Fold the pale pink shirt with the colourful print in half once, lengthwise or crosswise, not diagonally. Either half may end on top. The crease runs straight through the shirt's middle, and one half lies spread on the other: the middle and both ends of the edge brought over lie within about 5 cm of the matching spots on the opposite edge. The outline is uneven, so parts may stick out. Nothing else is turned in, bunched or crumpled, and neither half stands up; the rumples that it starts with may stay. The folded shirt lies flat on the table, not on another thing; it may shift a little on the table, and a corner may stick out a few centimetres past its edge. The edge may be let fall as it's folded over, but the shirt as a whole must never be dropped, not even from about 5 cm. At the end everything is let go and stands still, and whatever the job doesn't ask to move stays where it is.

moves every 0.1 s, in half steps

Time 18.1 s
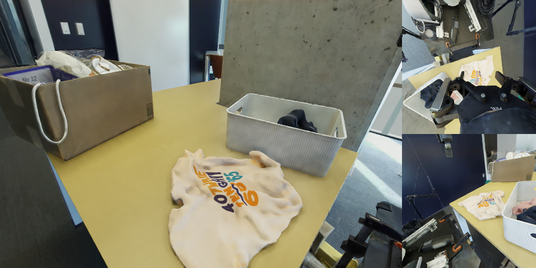C528 R579512327484597483414478454088e653430238

R496518512500502500467
R495534522502504498467
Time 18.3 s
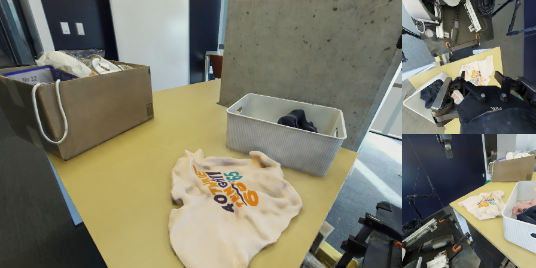C528 R579512327484597483414478454085e653430238

R491558537503508496470
R487576549505510497480
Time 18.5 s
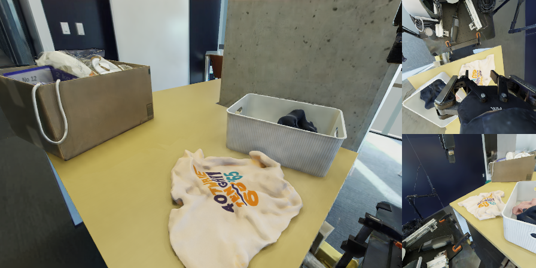C528 R578515329485597483413479455066e652430239

R489572549503512496489
R491576551503512496500
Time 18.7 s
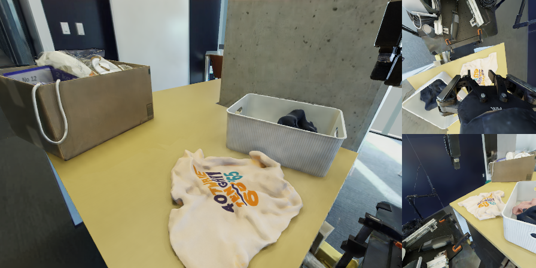C528 R577522333485598485412480457055e648429243

R491578551505514497500
R490582555505516497500
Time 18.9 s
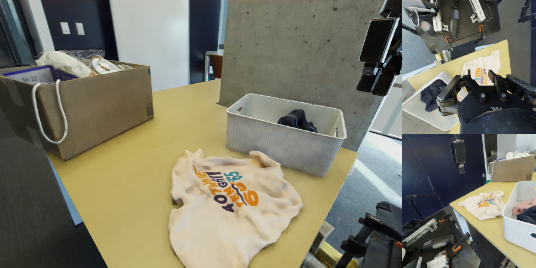C528 R576526335486598485411481458055e646429246

R492562541503512496500
R492564539503512496500
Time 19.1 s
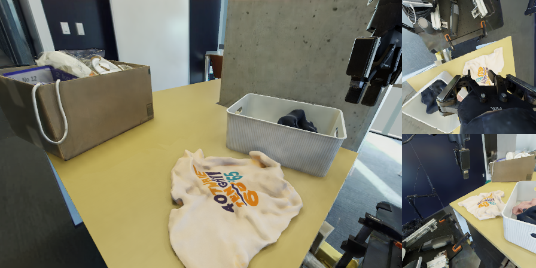C528 R576533339487598487410483461055e643429250

R490566543505514497500
R489576547505516497500
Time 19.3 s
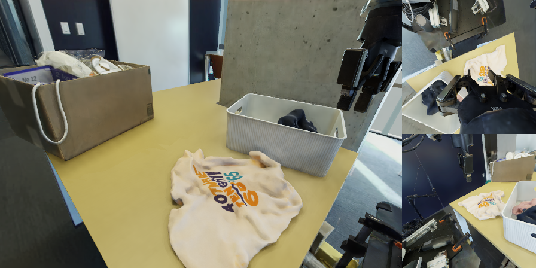C528 R575536341487598488409483463055e641430252

R493560537505512497500
R493568537505512497500
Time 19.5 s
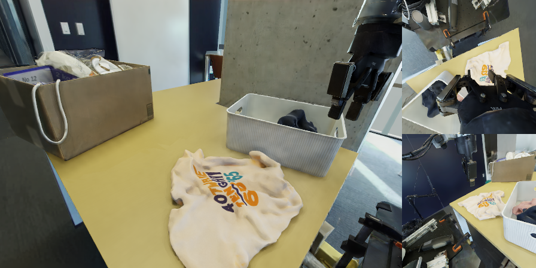C528 R574543344488599489407485465055e638430256

R490572539505514497500
R490580541505516497500
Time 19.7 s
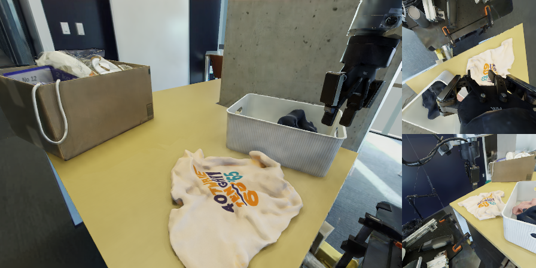C528 R574547346489599490407486467055e636431258

R492564531504514499500
R492568531504514499500
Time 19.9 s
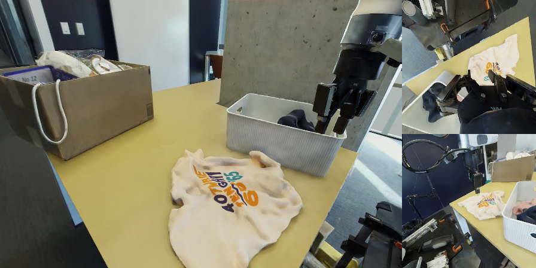C528 R574553348490599491406488470055e633432262

R490572531504514499500
R487582533505516497500
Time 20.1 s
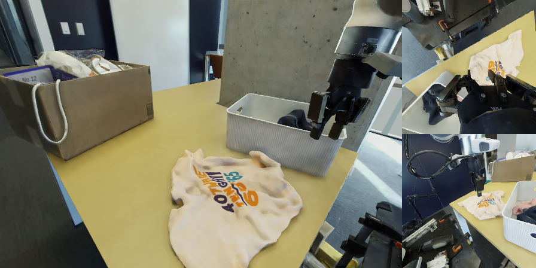C528 R574559351490599493404489473055e630433265

R488566527502514498500
R488572525502514498500
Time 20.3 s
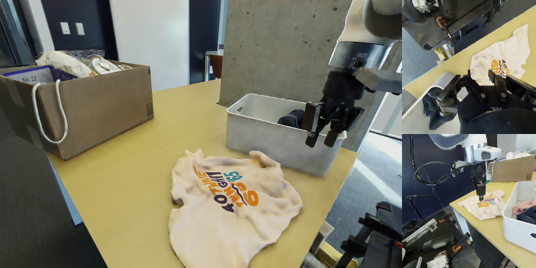C528 R574565352492599494404490475055e627435269

R486576526504516499500
R484584530506516497500
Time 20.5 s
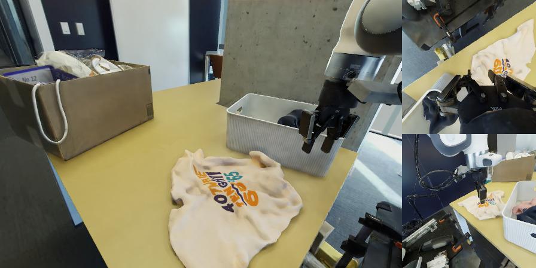C528 R574570353492600495403491478055e625436272

R483566524504514499500
R483570522505514497500
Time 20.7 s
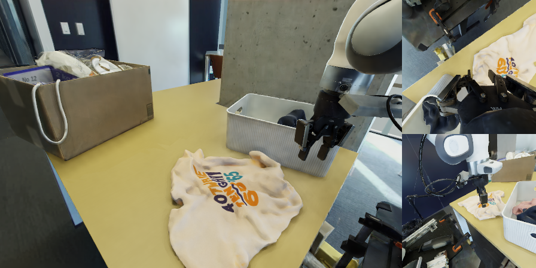C528 R574575354493600496402492480055e623438274

R483568522504514499500
R481566522504514499500
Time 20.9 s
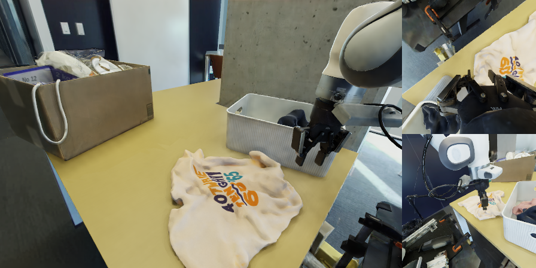C528 R574581355494600497402494484055e620440277

R481564520504512499500
R481548518504510499500
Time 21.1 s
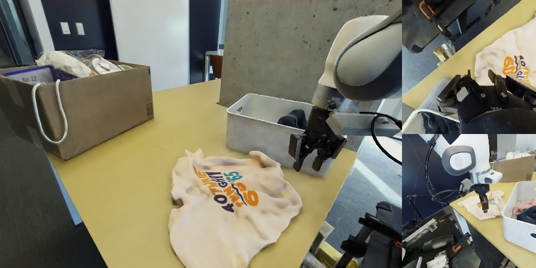C528 R573586356495600498401495486055e618442280

R482540516502508500500
R484530514502506500500
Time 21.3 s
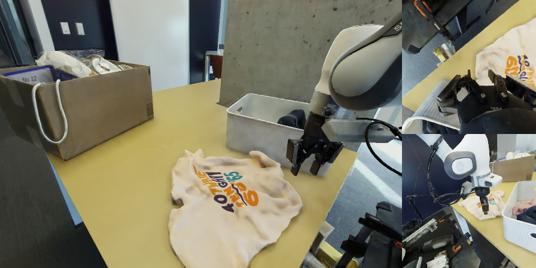C528 R573589356496600498401495487055e616444282

R486526514
R486522514
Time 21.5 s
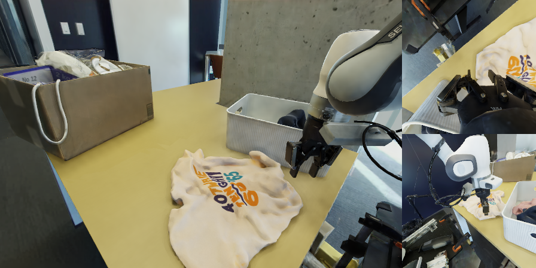C528 R573591356496600498401496487055e615445283

R484522512
R484520512
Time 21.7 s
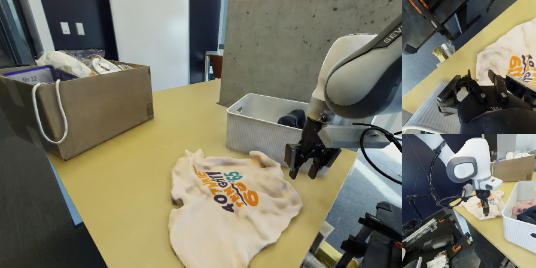C528 R573592356496600498401496488055e614445283

R484520510
R486518510
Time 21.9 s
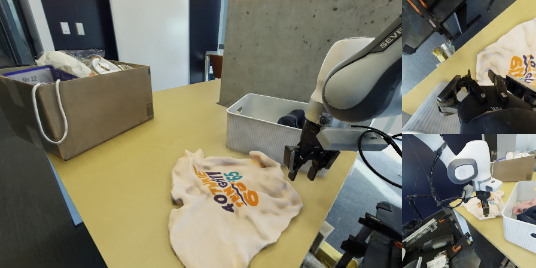C528 R573594356496600498401496488055e613446284

R486512510
R488506512
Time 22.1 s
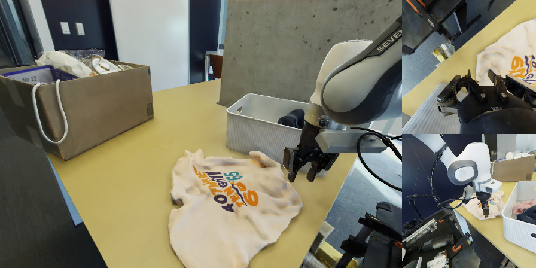C528 R573595356496600498401496488055e613447285

R488502512
R488500512
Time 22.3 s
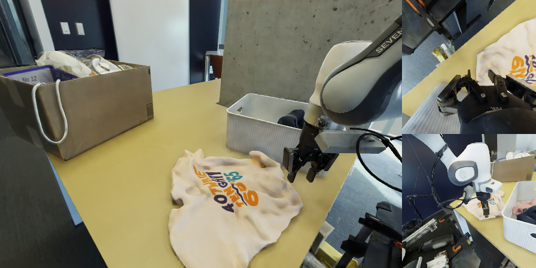C528 R573595356496600498401496488055e613447285

R488500510
R488500510
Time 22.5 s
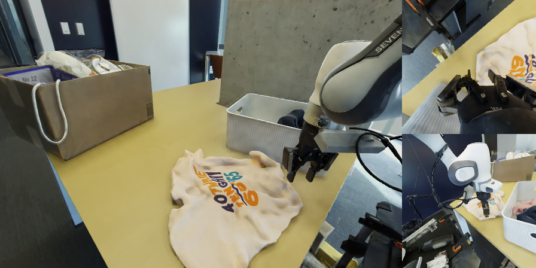C528 R572595357496600499401496488055e613447285

R491500509
R493502505
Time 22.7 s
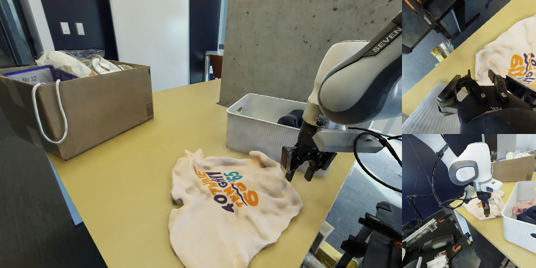C528 R571595357495600499401495489055e612447285

R497502504
hold
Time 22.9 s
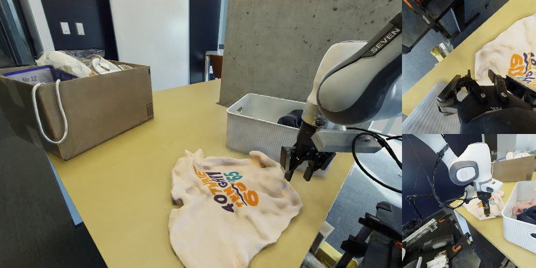C528 R571595358495600499401495489055e612448286

hold
hold
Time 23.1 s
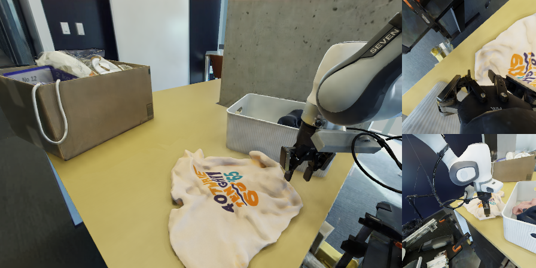C528 R571595358495600499401495489055e612448286

hold
R501514504
R503530506500498500500
R503530508
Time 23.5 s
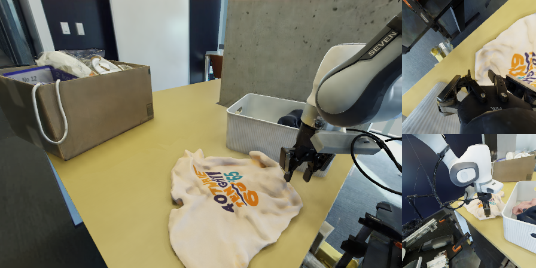C528 R571597358495600499401495489055e612448287

R503536506
R501536506
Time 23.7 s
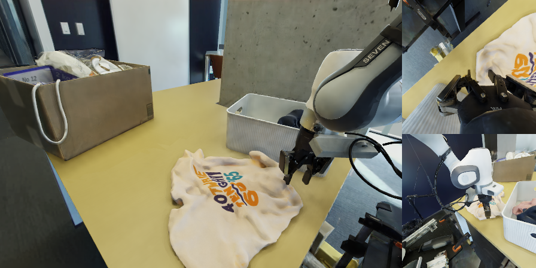C528 R572599358495600499401495489055e611450288

R501532506
R499528506500496502500
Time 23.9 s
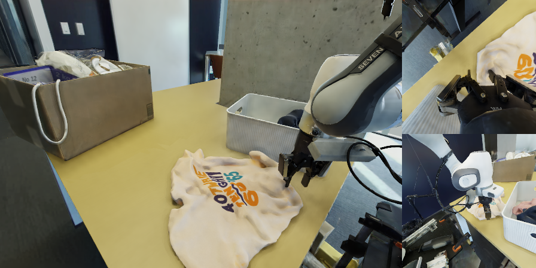C528 R572602359495600499401495489055e610451289

R499522504
R499520504
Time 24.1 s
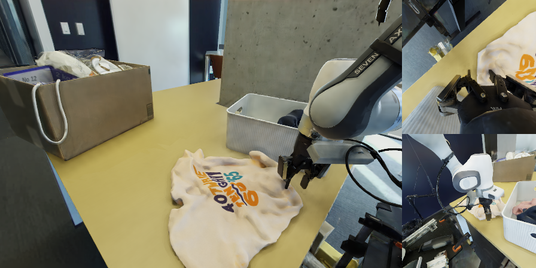C528 R572603359495600499401495489055e610452290

R501520504
R500520502
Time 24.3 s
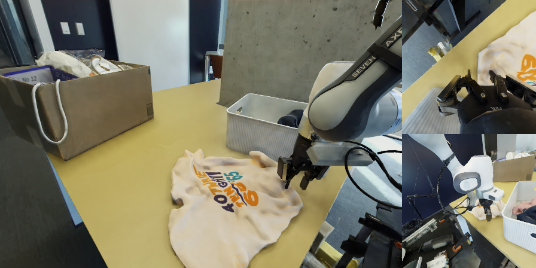C528 R572605359495600499401495489055e609453291

R500516502
R500510502500498500460
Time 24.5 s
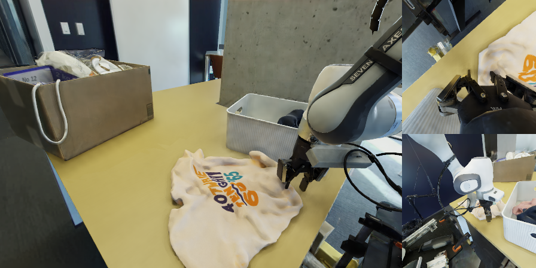C528 R572606359495600499401495489054e609454292

R500504502500498500460
R500502502500498500460
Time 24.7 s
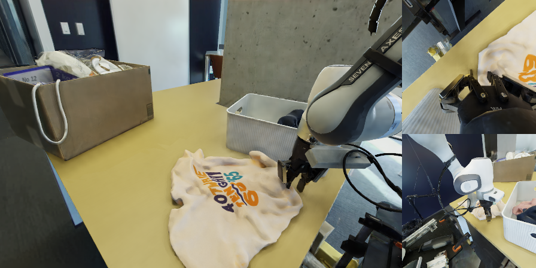C528 R571606359495600499401495489038e609454292

R502502500500498500460
R504502499500498500467
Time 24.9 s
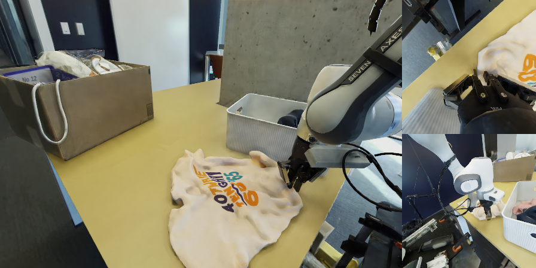C528 R571606359495600499401494488019e609454292

R504504499500498500476
R504504499500498500485
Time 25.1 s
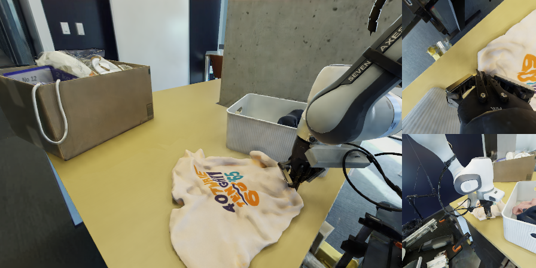C528 R571606359494600499401494488009e609454292

R504504499500498500491
R502502498500500500491
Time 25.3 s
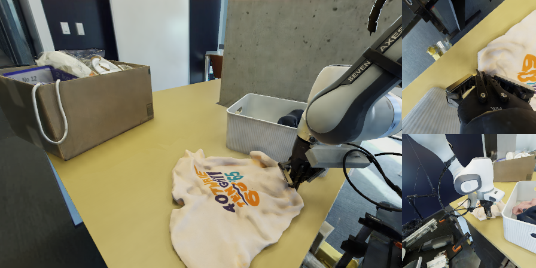C528 R571606359494600499401494488009e609454292

R503502496500500500491
R503502496
R503502496
R503502496
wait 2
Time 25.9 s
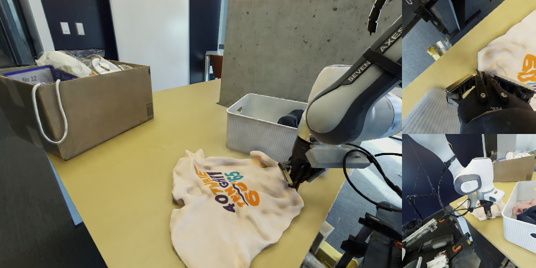C528 R571606359494600499401494487009e609454292

hold
hold
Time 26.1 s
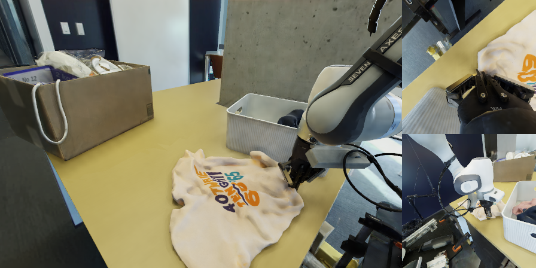C528 R571606359494600500401494487009e609454292

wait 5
R496484497
R492466497496500497491
R484434496494500497491
R475400494492500497491
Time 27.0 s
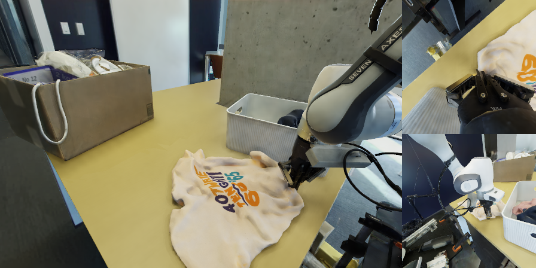C528 R571605359494600499401494487009e609453292

R456364496492502497491
R442342496492504497491
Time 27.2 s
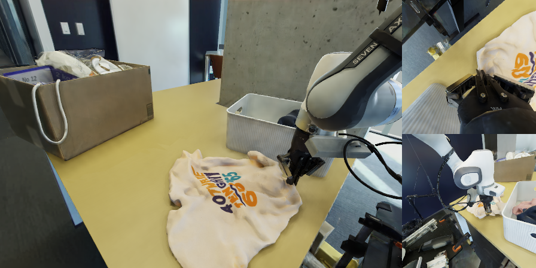C528 R569600359494600497401494487009e610451290

R424336495492506499491
R416342492490508501491
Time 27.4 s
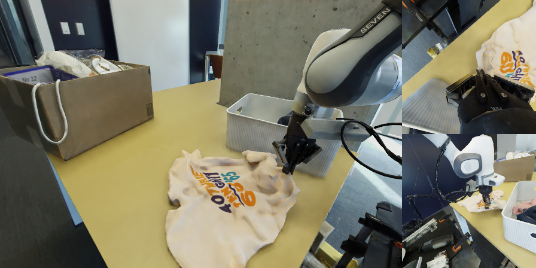C528 R562588359492600495401492488009e612447284

R406360493492510501491
R398374496492510501491
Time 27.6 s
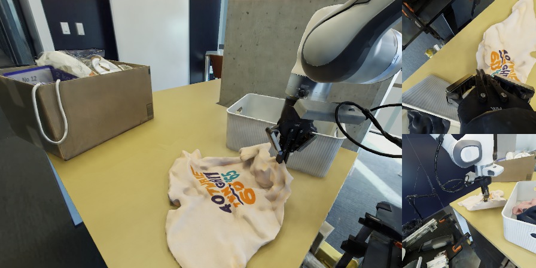C528 R557580359491599494401490489009e613445282

R398400496494510501491
R398420496494510501491
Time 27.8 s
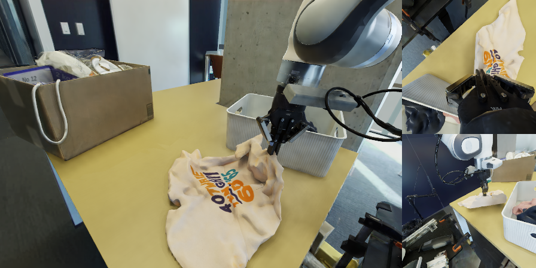C528 R548572358489599493401488491009e613444280

R404434497494510501491
R402448496494510501491
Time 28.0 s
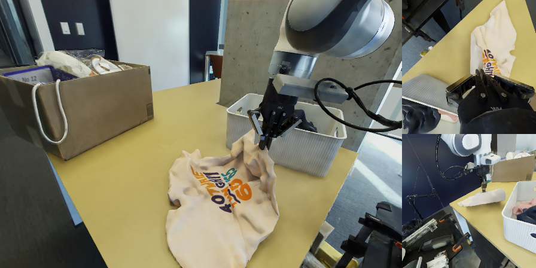C528 R541569358488599492401487492009e611444280

R397460498494512501491
R395470499496512501491
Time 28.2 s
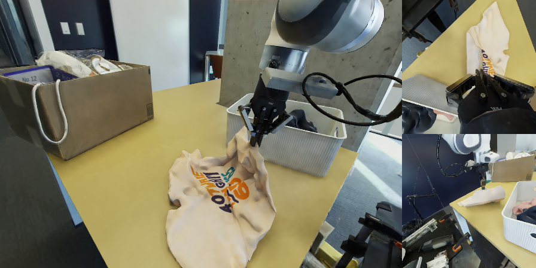C528 R535567357486599492401485493009e610446280

R391480499496512501491
R389488501496512501491
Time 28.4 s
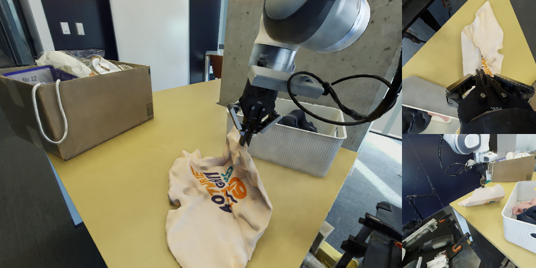C528 R528566357484598492401484495009e607447281

R391492501496510501491
R391502501498510502491
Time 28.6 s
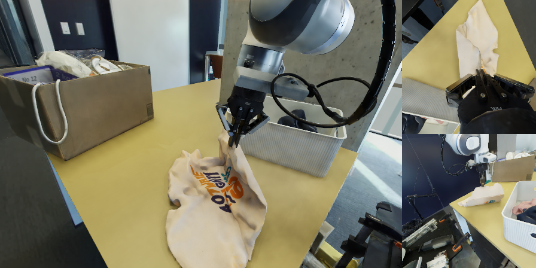C528 R520567356483598492402483497009e604450282

R393510501498510502491
R395514503500512502491
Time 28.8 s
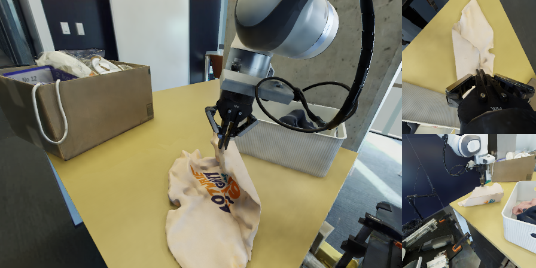C528 R514569356482598492402482498009e601453283

R395524503500512502491
R396532506501512504491
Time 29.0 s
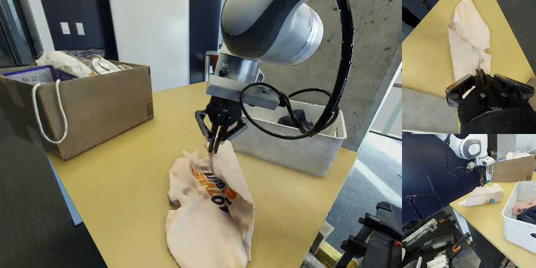C528 R509571356482598492402481499009e598456284

R398538506503510505491
R402546506505510505491
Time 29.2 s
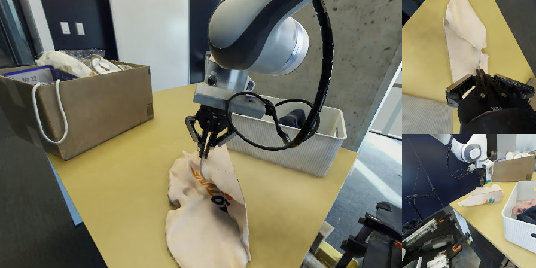C528 R502576355480598493402480501009e594461286

R408552507505510505491
R412554510505510505491
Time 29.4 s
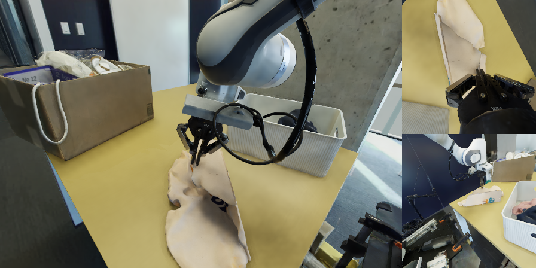C528 R498580355479598494402479501009e591464287

R420558509506510503491
R430556510506508501491
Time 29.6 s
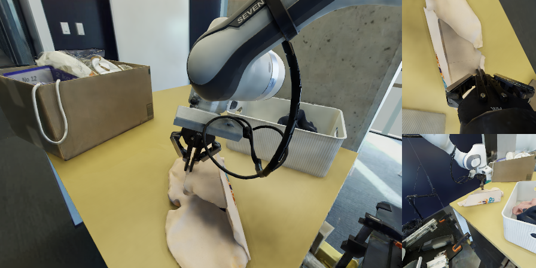C528 R493587355478597495402478502009e587470288

R438550509506508501491
R446540511506506501491
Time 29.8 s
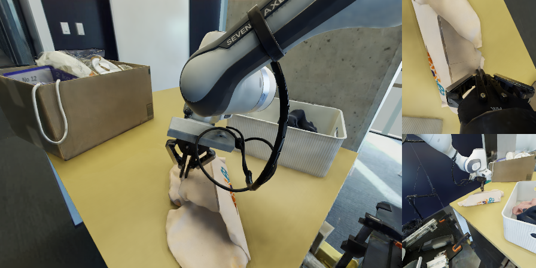C528 R491591355478597496403478503009e585473289

R454522512504506501491
R462512511504506501491
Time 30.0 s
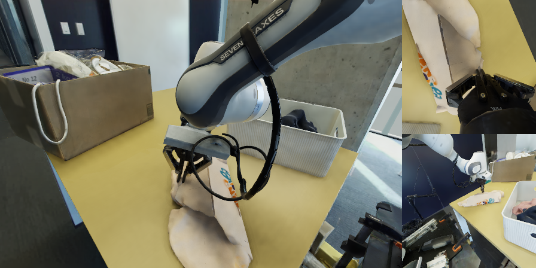C528 R489596355477597496403478503009e584477289

R466506509504506499491
R469502508504506499491
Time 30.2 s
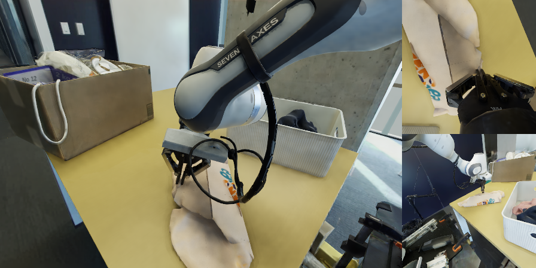C528 R488598355477597496403477503009e583479290

R469500506504506499491
R471500506506504499491
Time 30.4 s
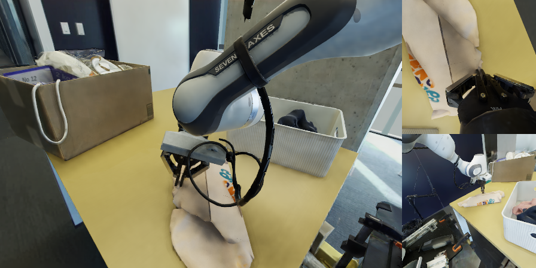C528 R487600355477597496403477504009e582481290

R473500506506504499491
R475500507506504499491
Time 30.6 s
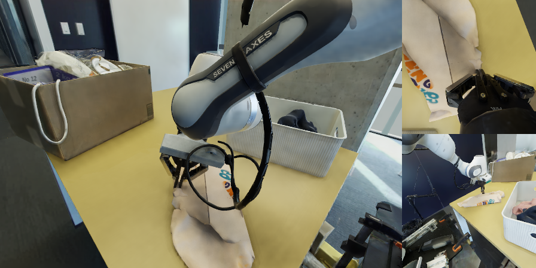C528 R487601355477597497403477504009e582482290

R477498507506504499491
R477492507504504499491
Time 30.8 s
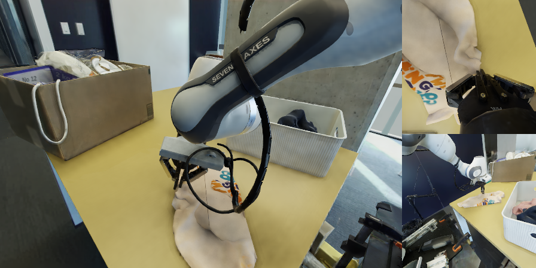C528 R486603355477597497403477503009e581483290

R479486507504504499491
R479480507504504499491
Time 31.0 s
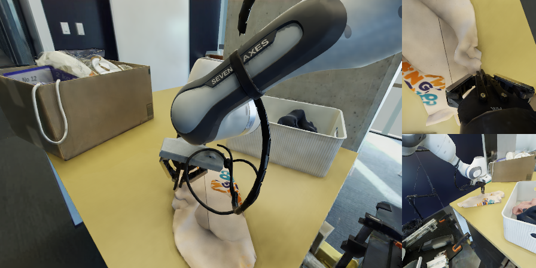C528 R486603355477597497403477503009e581483290

R479480507504504499491
R479480507504504499491
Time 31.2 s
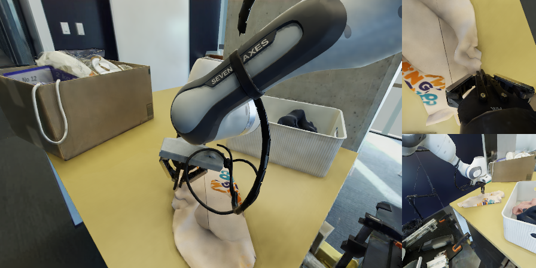C528 R486603355477597497403477504009e581483290

R481480507504504499491
R483484504
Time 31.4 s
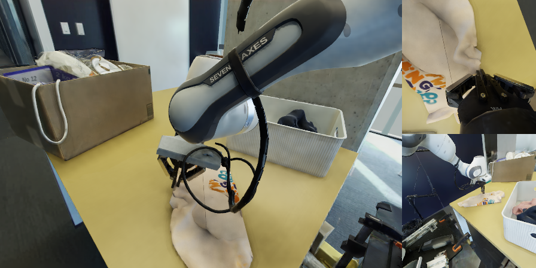C528 R484601356476597499403476504009e581483289

R490490503
R498496500
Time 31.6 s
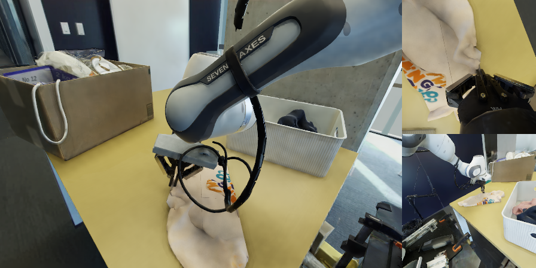C528 R483601356476597500403476505009e580484289

R504500501
R508502501
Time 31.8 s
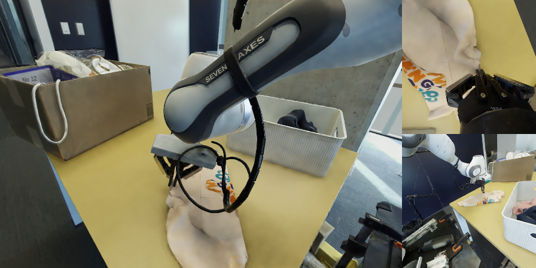C528 R483600356477597500403477505009e580484289

R508502501
R506500501
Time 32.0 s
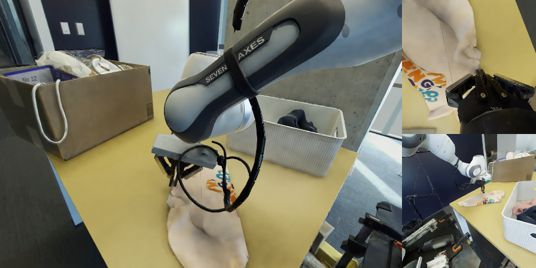C528 R483601356477597500403477505009e580484289

hold
hold
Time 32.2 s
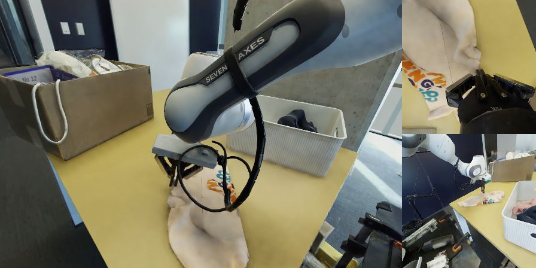C528 R483601356478597500403478505009e580484289

hold
hold
R502498498500500500526
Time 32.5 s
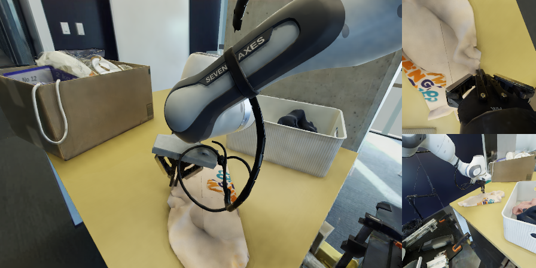C528 R484601356478597500403478505009e580484289

R500498498500500500526
R500498498500500500525
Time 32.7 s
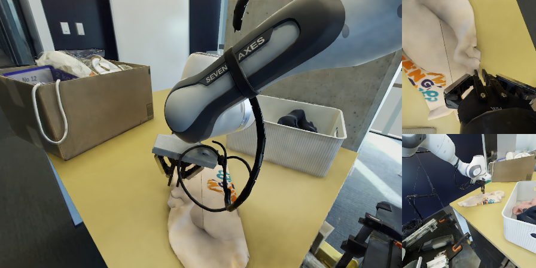C528 R484601356478598500403478505019e580484289

R500498498498500500516
R500498498498500500508
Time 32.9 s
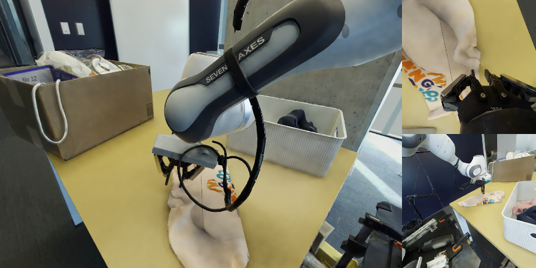C528 R484601356478598500403478505035e580484289

hold
hold
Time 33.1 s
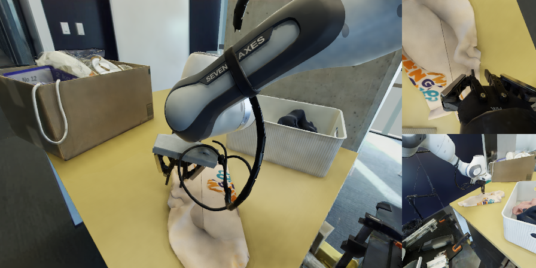C528 R484601356478598500403478505035e580484289

hold
hold
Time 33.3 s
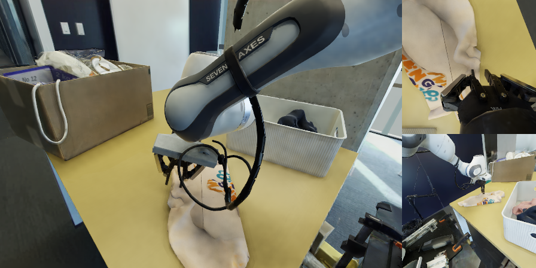C528 R484601356478598500403478505035e580484289

hold
hold
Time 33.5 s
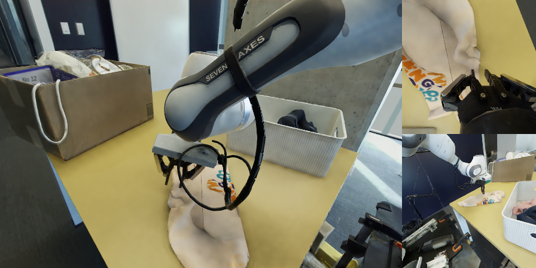C528 R484601356478598499403478505035e580484289

hold
R504484499500500500540
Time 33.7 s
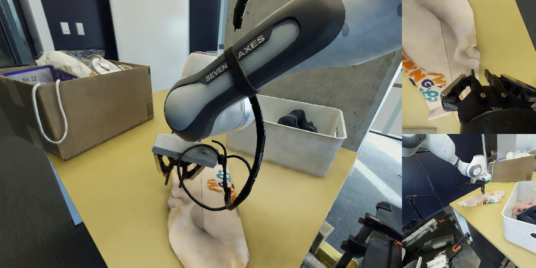C528 R484601356478598499403478505037e580484289

R507466495500500500540
R516432490500500500540
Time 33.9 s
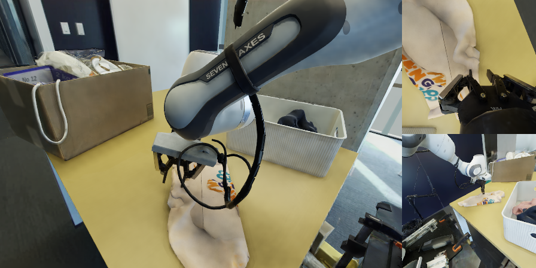C528 R483600356478598499403478505047e580484289

R525404483500500500540
R540378471500500500532
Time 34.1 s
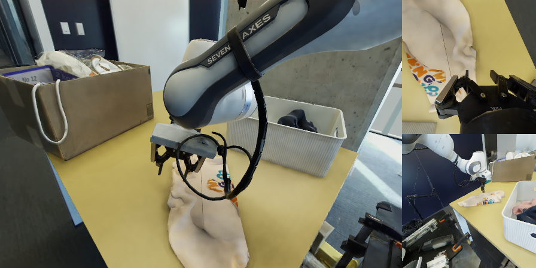C528 R483593356477597500403477505069e582479288

R558362462500500498523
R573358452501502496514
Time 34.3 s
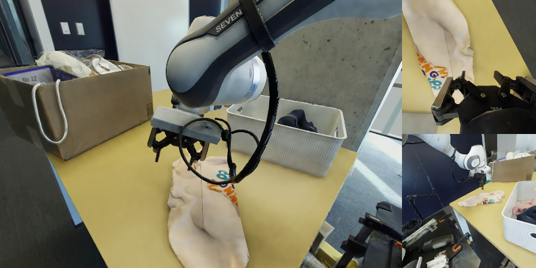C528 R484583355476597500403476504085e584472286

R583360443499502496505
R592366436
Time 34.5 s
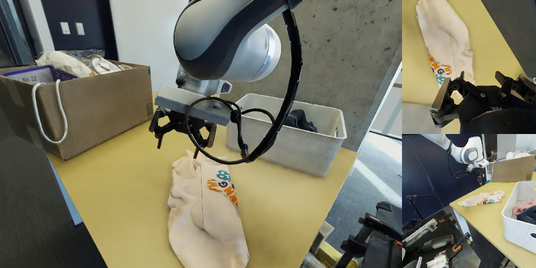C528 R486574354476597499403476505088e588466284

R598372433
R594390436
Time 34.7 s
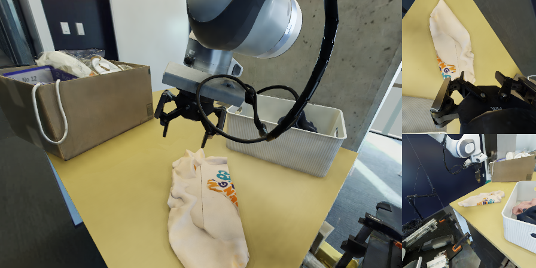C528 R491564350476597499403476505088e593458280

R589408440
R569444453
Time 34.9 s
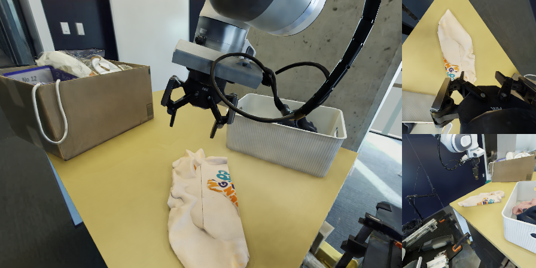C528 R497555346477597499403477505088e599450276

R551476467
R535498479
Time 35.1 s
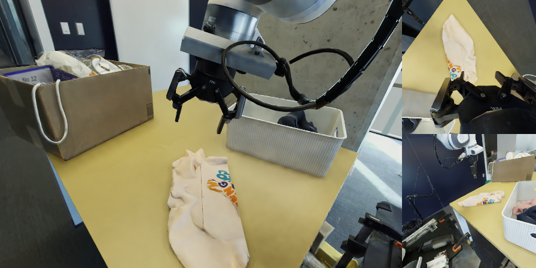C528 R499552344477597498403477505088e601447274

R524508487
R518508490
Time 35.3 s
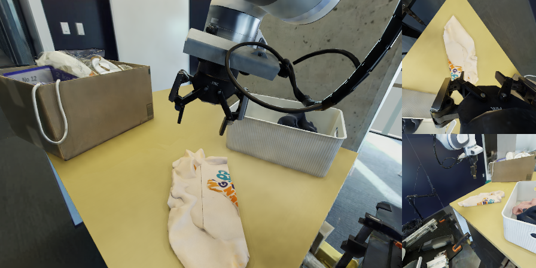C528 R500552344477597498403477505088e602447274

R513504494
R509500495
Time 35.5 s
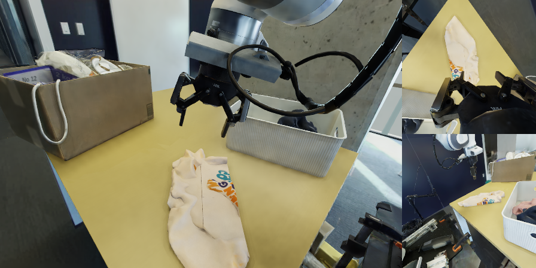C528 R501553343478598498402478505088e602447273

R505496497
R502496500
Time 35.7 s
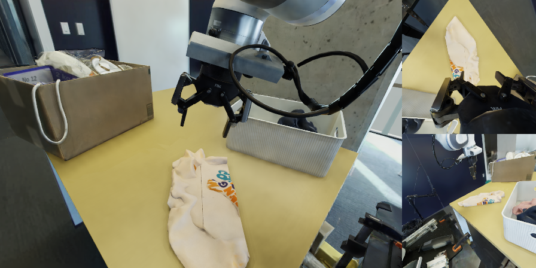C528 R502553343478598499402478505088e602446273

hold
hold
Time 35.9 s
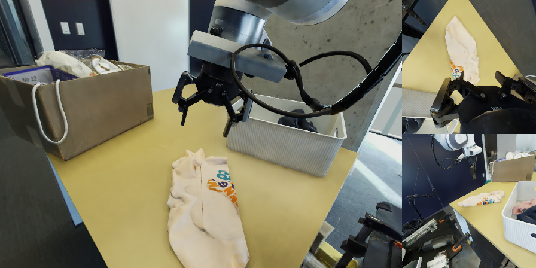C528 R502553343478598499403478505088e602446272

hold
hold
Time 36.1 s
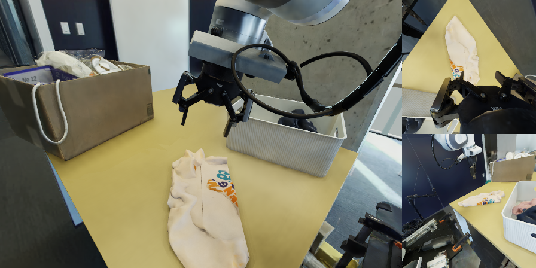C528 R502553343478597499403478505088e603446272

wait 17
R496498501
R496498501
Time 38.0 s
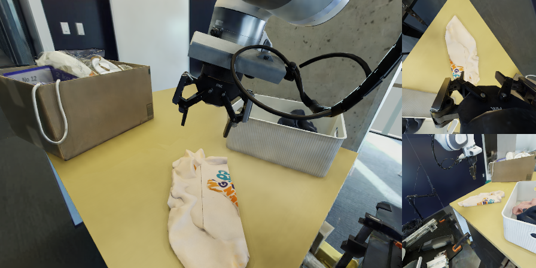C528 R502553343478597499403478505088e602446272

hold
hold
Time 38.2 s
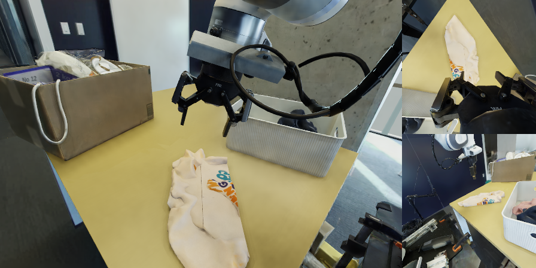C528 R502553343478597500403478505088e602446272

hold
hold
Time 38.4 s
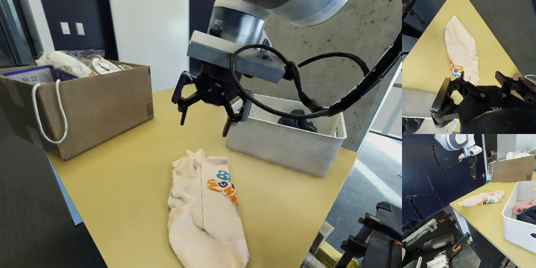C528 R502553343478597500403478505088e602446272

done
